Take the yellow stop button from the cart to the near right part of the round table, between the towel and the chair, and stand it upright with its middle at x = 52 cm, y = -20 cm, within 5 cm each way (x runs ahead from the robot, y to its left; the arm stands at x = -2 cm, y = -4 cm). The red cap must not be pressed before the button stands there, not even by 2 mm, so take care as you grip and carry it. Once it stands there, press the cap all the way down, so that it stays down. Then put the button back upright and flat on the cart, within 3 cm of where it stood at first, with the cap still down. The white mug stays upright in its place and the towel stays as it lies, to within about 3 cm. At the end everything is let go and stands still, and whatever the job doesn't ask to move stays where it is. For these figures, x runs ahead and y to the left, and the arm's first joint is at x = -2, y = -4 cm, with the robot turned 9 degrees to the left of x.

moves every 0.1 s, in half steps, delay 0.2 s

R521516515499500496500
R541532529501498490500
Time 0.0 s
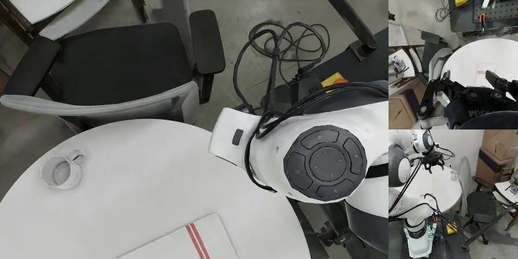C578 R526674283495597523542523412088e646582290

R571556553501498484500
R596570576500496479500
R616580592501494475500
R629584598501492475500
R633586598500492473500
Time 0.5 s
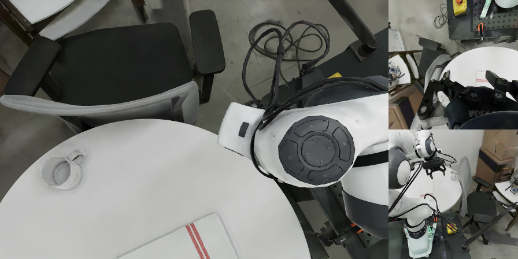C578 R537685291505597524544519412088e648582290

R636586596500490473500
R634588596500490473500
R632588593499492475500
R629592590499492475500
R623598588497492476500
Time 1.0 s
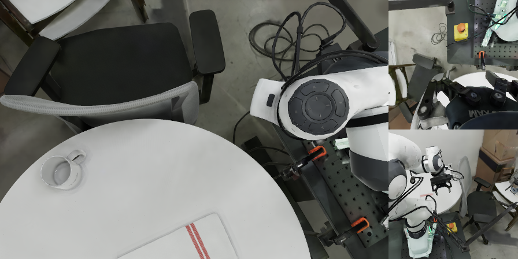C578 R562703309524594526550511414088e652584291

R608602577496492478500
R596606569496492478500
R571596553498494480500
R555586544498494480500
R530556530498496487500
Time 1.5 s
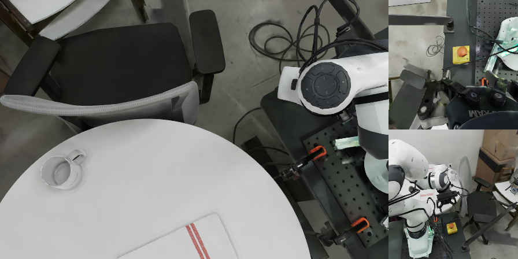C578 R582722322536589526553504415088e647582289

R516534524499498491500
R502514520
R494502519
R492498519
R493498517
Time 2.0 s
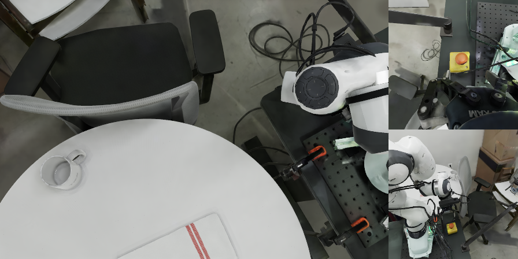C578 R587729325542587526555499416088e635580290

R496500513
R500500508
Re504502508
hold
hold
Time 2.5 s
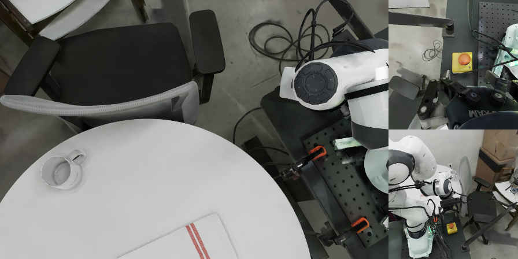C578 R587729327541587526554500416088e634579290

R495500494
R495498494
R497498495
hold
hold
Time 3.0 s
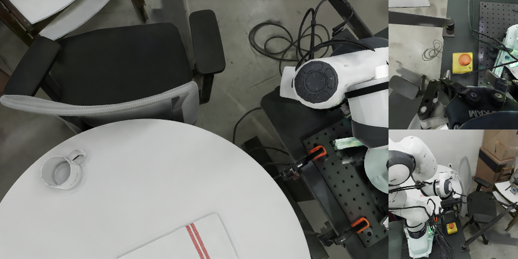C578 R586729327541587526555499417088e634580291

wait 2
R502510507502504501500
R502520515502506501500
R509544519502506501500
R516564522
R523576522
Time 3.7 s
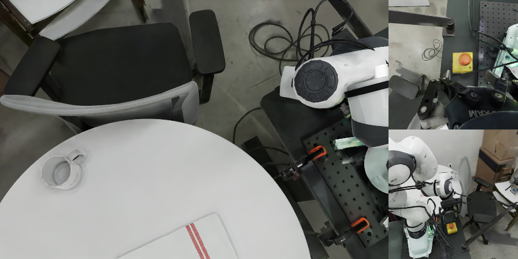C578 R586730327540588525555499416088e631580292

R528576519503506497500
R526568518501504496500
R520558517
R516548515
R513538512
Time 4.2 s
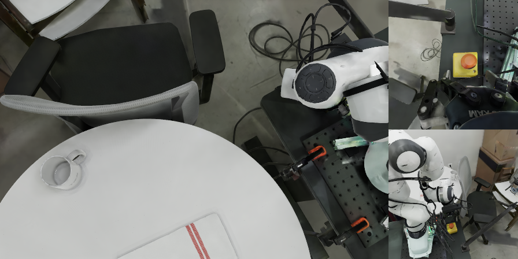C578 R590742330541587526554499416088e615580294

R512532508
R511530505
R510528503
R512528502
R512528502
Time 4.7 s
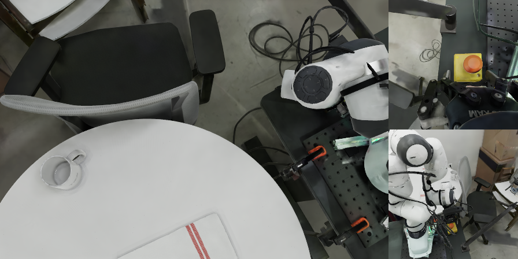C578 R591746331542587526555499416088e606582295

R510524501
R508520500
R504514499
R503512497501506504500
R503510497501504504500
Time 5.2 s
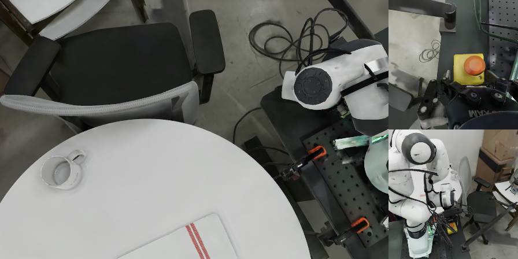C578 R592748332542587526555499416088e602583296

R503510497
R506508495
R504506495
R502504494
R500500494
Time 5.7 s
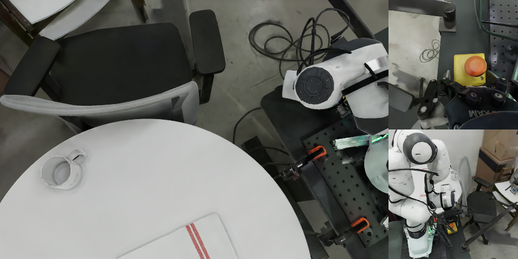C578 R593749332541587526553500415088e601584297

R499500496
R499498496
hold
hold
hold
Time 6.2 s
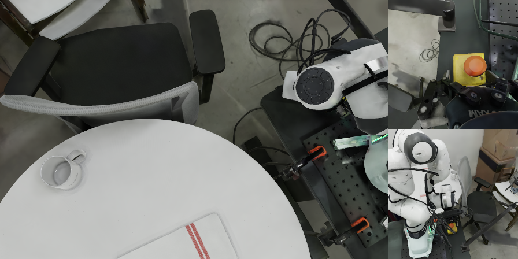C578 R593749332541587526553500415088e600584297

hold
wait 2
R500498500500502500460
R500498500500502500460
R500498500500500500460
R500498500500500500460
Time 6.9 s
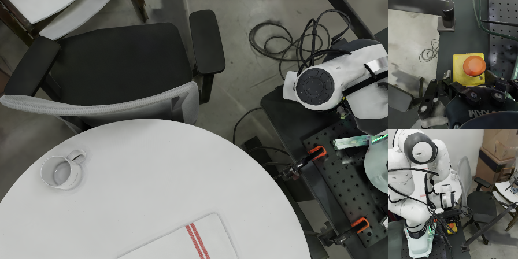C578 R593749331541587526553500415075e600584297

R500498500500500500460
R500498500500500500460
R500498500500500500460
hold
hold
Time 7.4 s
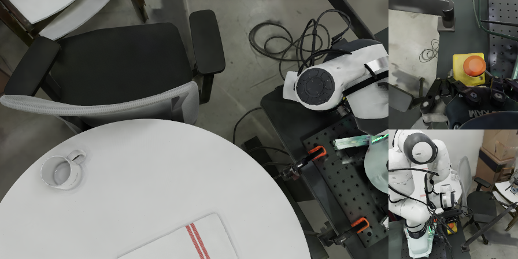C578 R593749331541588526553500415073e604583296

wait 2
R498480499
R496460499
R486426491
R477400480
R441392448
R408394417495498503490
R379426389493498502490
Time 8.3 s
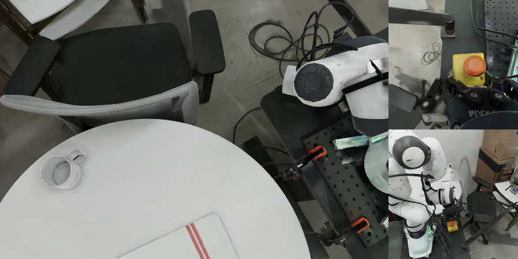C578 R590738332543586527551502414073e614580294

R364456378494496500490
R356482382497498497490
R350498389500498494490
R343514399502500492490
R337526406505502491490
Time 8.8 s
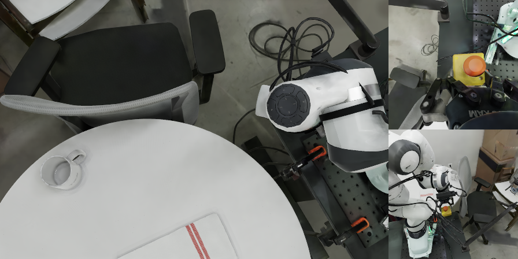C578 R567727309538589523551500414073e621579289

R330542414505502489490
R326552419505502489490
R321566428505502489490
R319578434505502491490
R318586438505500491490
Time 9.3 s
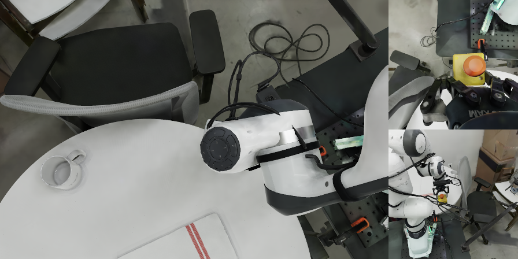C578 R539729293539589522550500413073e598584280

R318592440505500491490
R316594437503498490490
R317596435503498490490
R336604441500498492490
R356614445500498492490
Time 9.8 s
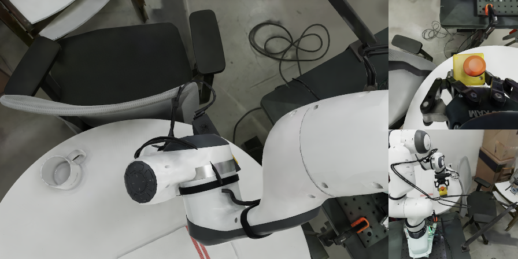C578 R508739283540589524549502413073e573599271

R395620459499498491490
R424622468499498491490
R453610477498498493490
R468596482498498493490
R478578483
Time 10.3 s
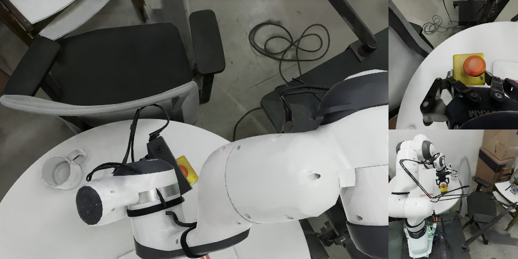C578 R490755277541588525549502413073e557618267

R484566483
R489558482
R493556481
R493554481
R495554482
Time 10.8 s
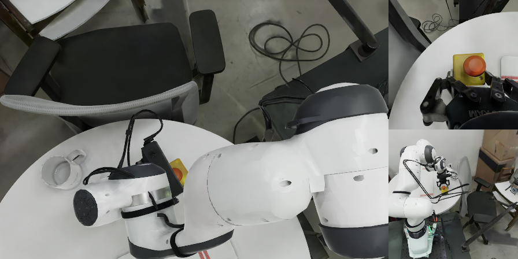C578 R487762277542587525549502413073e552626267

R495550484
R495550484
R496544484
R496540484
R496536484
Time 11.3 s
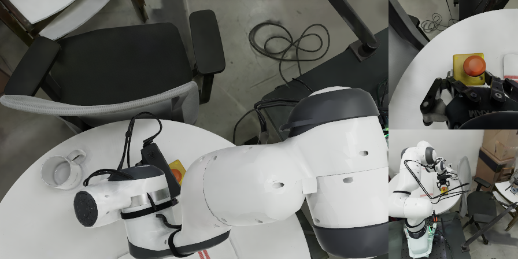C578 R487766277542587525549501413073e551629266

R496534484
R497534482
R499534483
R500532487
R498524493
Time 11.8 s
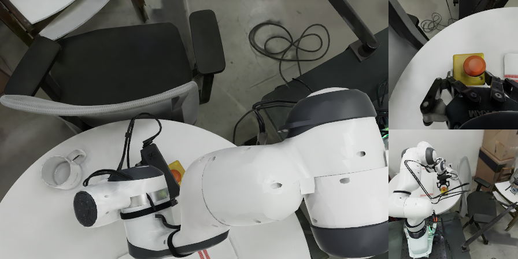C578 R487767276542587524549501413073e551630266

R497512497
R496502499
hold
hold
hold
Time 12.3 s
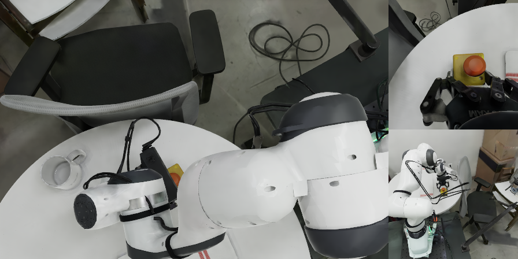C578 R486770275543587524549500413073e550633266

hold
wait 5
R502502501500500500516
R502502501500500500516
R502502501500500500516
R501500503501500503511
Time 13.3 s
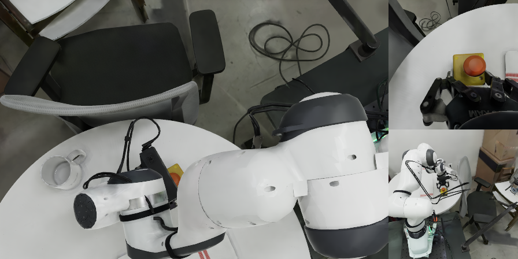C578 R487770274543587524550499413078e550633266

R497496501
R497492503
R499492502
R501492503
R502492501
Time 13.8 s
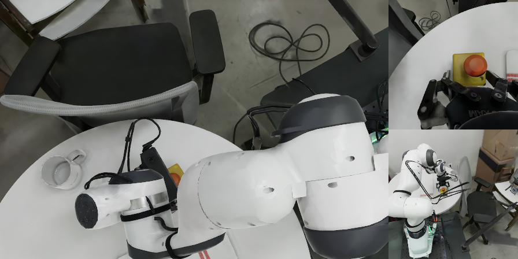C578 R486771274542587524550499413089e550633266

R504492501
R504494501
R504494501
R502474501
R502452501
R506420502503500499491
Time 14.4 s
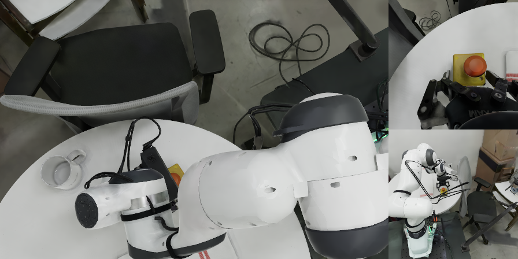C578 R486769274542588523550499413089e551630266

R513394504503500499491
R525394508503500497475
R532404512503500497483
R530438511503498497460
R524466511504498495460
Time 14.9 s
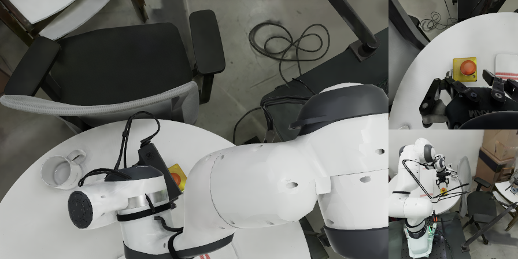C578 R487754274541588523549500413068e554623266

R518488510504498495460
R510498509504498495460
R506500508504498495460
R502498507503496497468
R500498506503498497477
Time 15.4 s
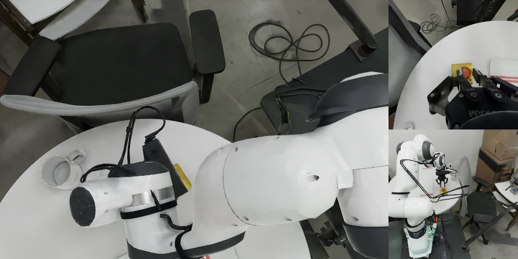C578 R490751275542588522549499413023e557617267

R499498504503498499487
hold
R496500499
R495500496
R495500496
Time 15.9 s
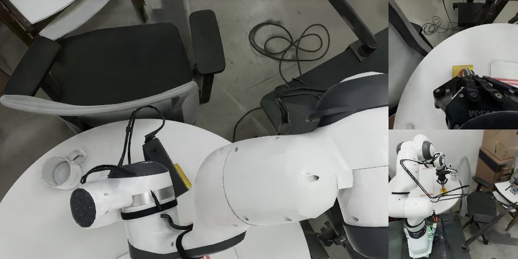C578 R490750276542587524550500413000e557617267

R494500498
R496502499
hold
hold
hold
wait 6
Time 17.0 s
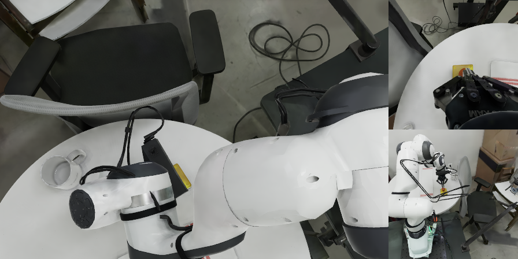C578 R490750276542587524550500413000e557618267

R496510501
R492522500
R494530500
R494536500
R496536501
R494534500
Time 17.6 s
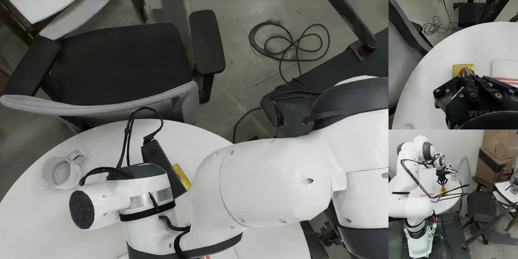C578 R490753276543587525550500413000e556619266

R494538500
R494542500
R494546500
R494548500
R494552500
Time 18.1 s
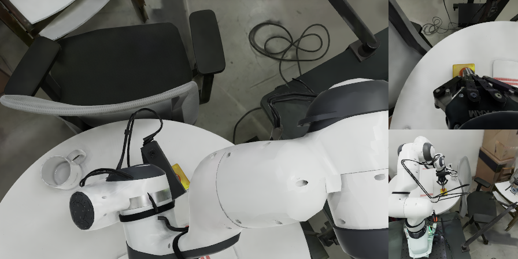C578 R489754276543587525550500413000e555621266

R494556500
R494556500
R494556500
R494538500
R494520500
R494520500
R494522500
R494522500
R494522500
R494522500
R494522500
R494522500
R494522500
R494522500
R494522500
R494522500
R494522500
R494522500
R496504499
R500486500
R493484496497502503540
R485484493497502503540
R487484494497502503540
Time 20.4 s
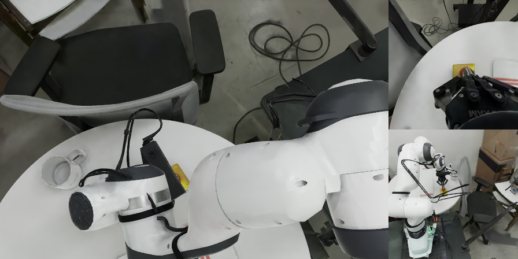C578 R489754276543586525550500413002e555621266

R495488494497502501540
R497520497498502499540
R497546497496502499540
R496550499496502499540
R492558500497502501540
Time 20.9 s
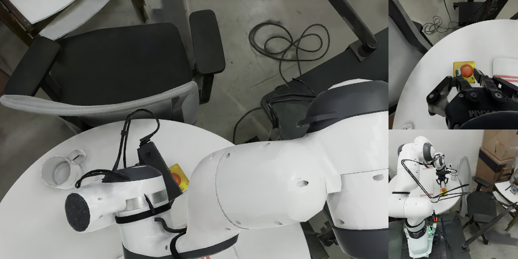C578 R488754275543587525550501413046e555622266

R488556498497502503534
R485552495497500503525
R485544493497500503517
R485536493496502505508
R487530494496502505500
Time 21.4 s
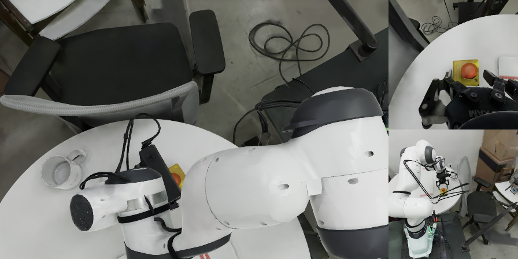C578 R488763275544586526550501413089e552628266

R489526496494502505500
R491526495494502505500
R491526495494502505500
R491526495494502505500
R491520495495502503500
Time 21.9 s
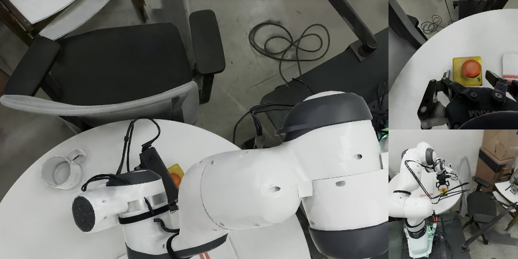C578 R487767275544586526550501413088e550631266

R491516495
R491510495494502505500
R493508496494502505500
R493506496494502505500
R494506494
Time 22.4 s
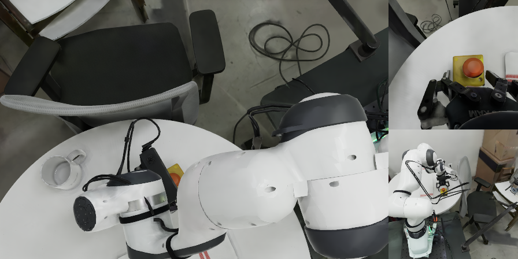C578 R487769275544586526550501413088e550633266

R497504495
R499504496
R503502497
R505502497
R505500497
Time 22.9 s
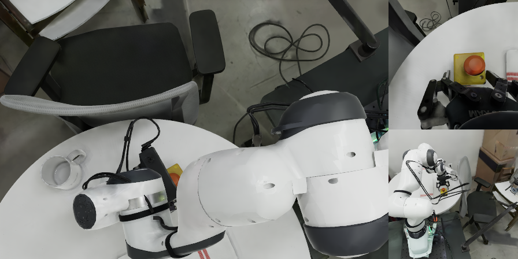C578 R486770275542587524549500413088e550633267

R506500500
R504498499
R504498501
R502496501
R502496501
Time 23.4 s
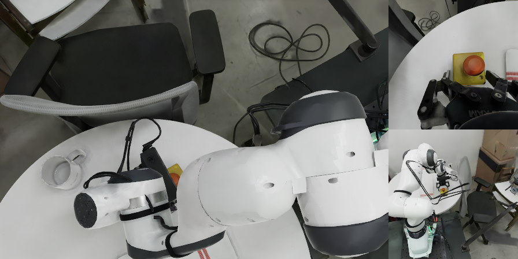C578 R486770274542588523548500412088e550633267

R500496500
R500496500501498498460
R500496500501498498460
R500496500501498498460
R500496500501498498460
R502496501501498498460
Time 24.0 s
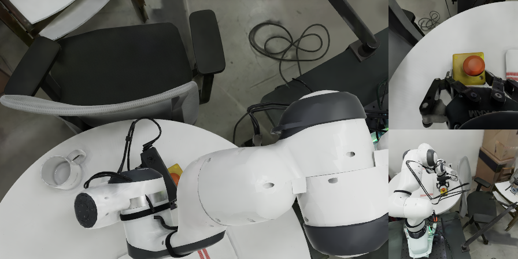C578 R486770274542588523549499413073e550633267

R502496501502500501460
R502496501502500501460
R502496501
R502496501
R501496503
R501496503
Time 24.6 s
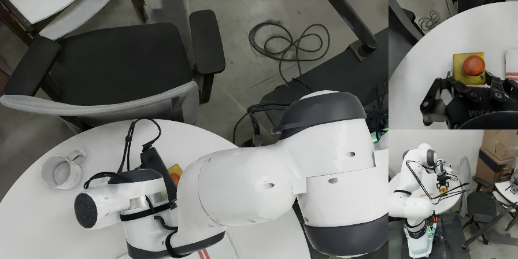C578 R486770274542588523549499413073e550633267

R503476505
R505456506
R512422510
R521394513
R561376527
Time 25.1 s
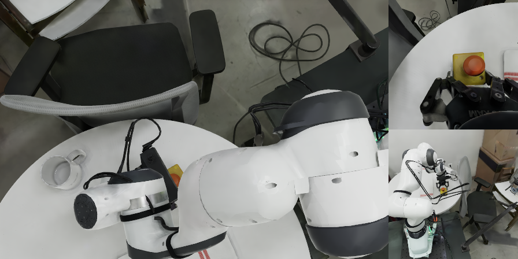C578 R486767274542588523549499413073e552628267

R599370539
R640386554
R667404562
R677420563
R682428562
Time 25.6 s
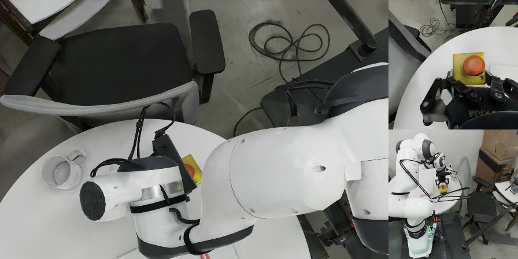C578 R501747280544587523547499412073e563610270

R680432562499494504490
R673432562500496506490
R667436568500496506490
R661442575500496508490
R654452585499496510490
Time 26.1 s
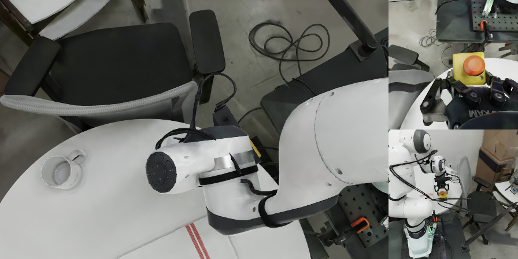C578 R538735293546585524548498412073e587589278

R649462594499496510490
R641472606499496510490
R633480612496494511490
R627488617496494511490
R622492619496494511490
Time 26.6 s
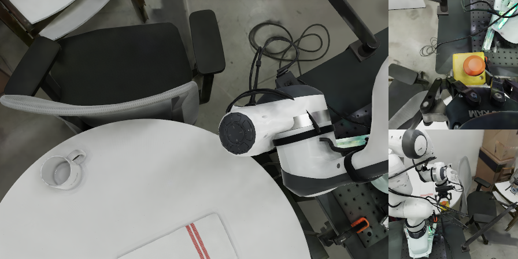C578 R565731310547585525550499413073e608581286

R605510606496494511490
R589528592496494511490
R558546568499494510490
R537560551500496506490
R515560538
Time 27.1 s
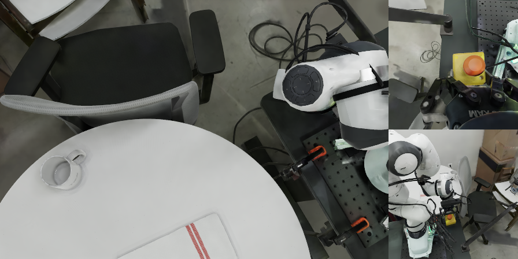C578 R588734328543587525552499414073e622579292

R506558535
R500552534
R495544536506500500490
R490536539506500500490
R488532538506502502490
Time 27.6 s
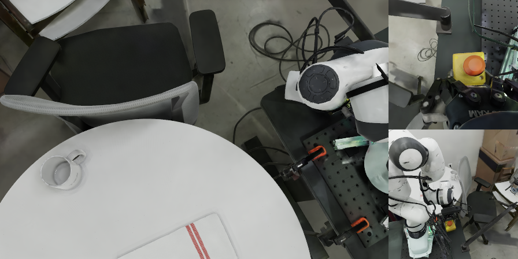C578 R593744328542588523554497416073e612581295

R489528536508502502490
R489526534508502502490
R491524529506502502490
R492520527505502504490
R490516526505502504490
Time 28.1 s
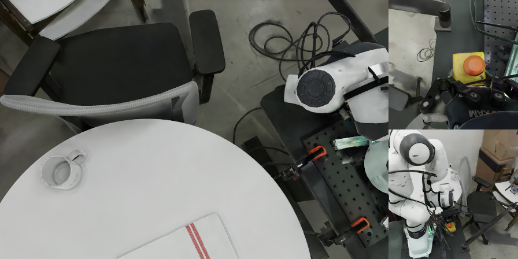C578 R594749328542587524553497416073e603583296

R487510529505500504490
R487506529505500504490
R484504531505502504490
R484504531505502504490
R484504531505502504490
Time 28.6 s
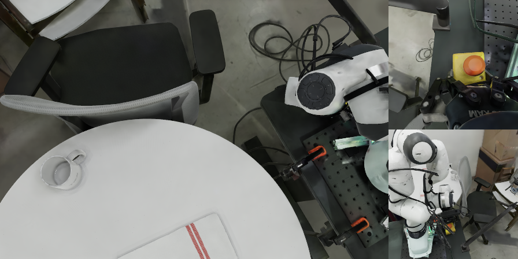C578 R595750328543587524554497416073e600584296

R487504527
R492504519
R498504508
hold
hold
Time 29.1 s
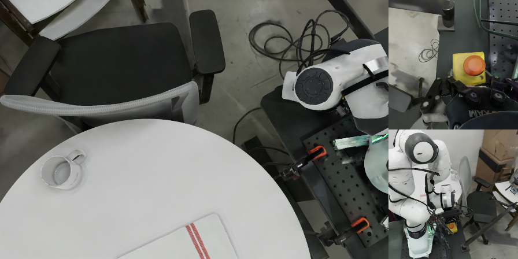C578 R593750332541587525553500415073e599584297

hold
R499500497500500500516
R499500497500500500516
R499500497500500500516
R499500497500500500511
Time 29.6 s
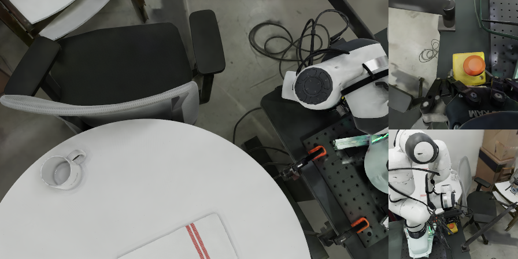C578 R593750332541587526553500415078e599584297

hold
hold
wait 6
R490480493
R483462486
R467432477
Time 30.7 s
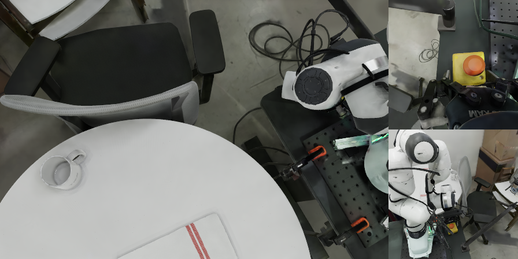C578 R592750332541587526553500415089e601584296

R455408469
R442398459
R438394451
R443408455494498500500
R452422460494498498500
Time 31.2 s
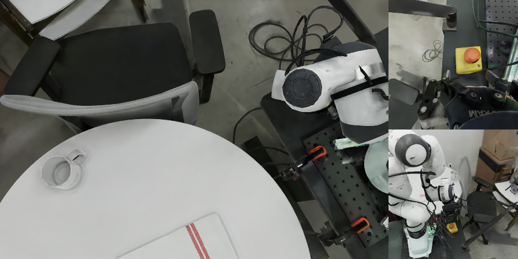C578 R582738328541587528552502415089e612580293

R475448471494498498500
R493470481493498496500
R506484487493498496500
R511490491494498494500
R511492491494498494500
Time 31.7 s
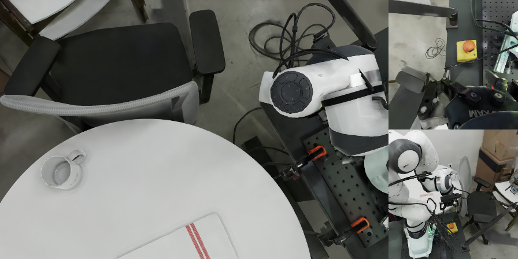C578 R575729324539588528552504415089e623579290

R511492491494498494500
R507492492495498496500
R504492495
R501494498
hold
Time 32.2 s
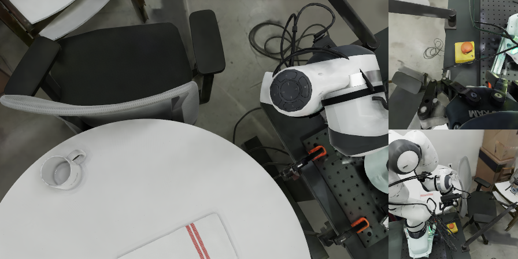C578 R576729323541587526553500415089e624579290

hold
hold
hold
hold
hold
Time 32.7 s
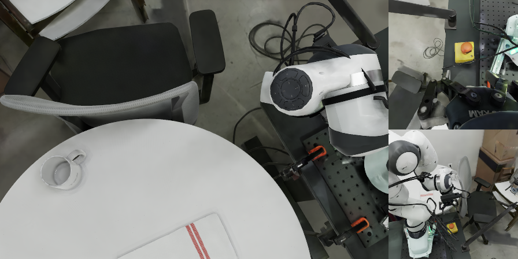C578 R576728323541587526554500416089e625579290

hold
hold
hold
hold
hold
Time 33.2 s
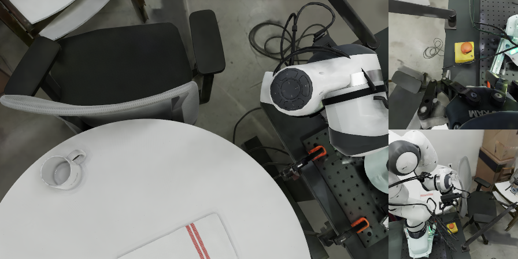C578 R576728323541587526554500416089e625579290

hold
hold
hold
hold
hold
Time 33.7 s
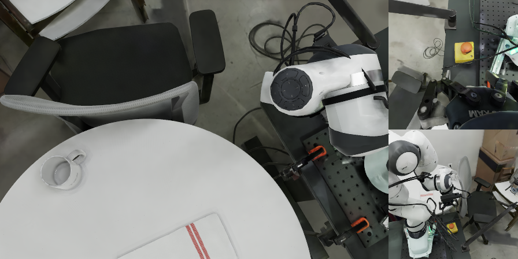C578 R576728323541587526553500415089e625579290

done
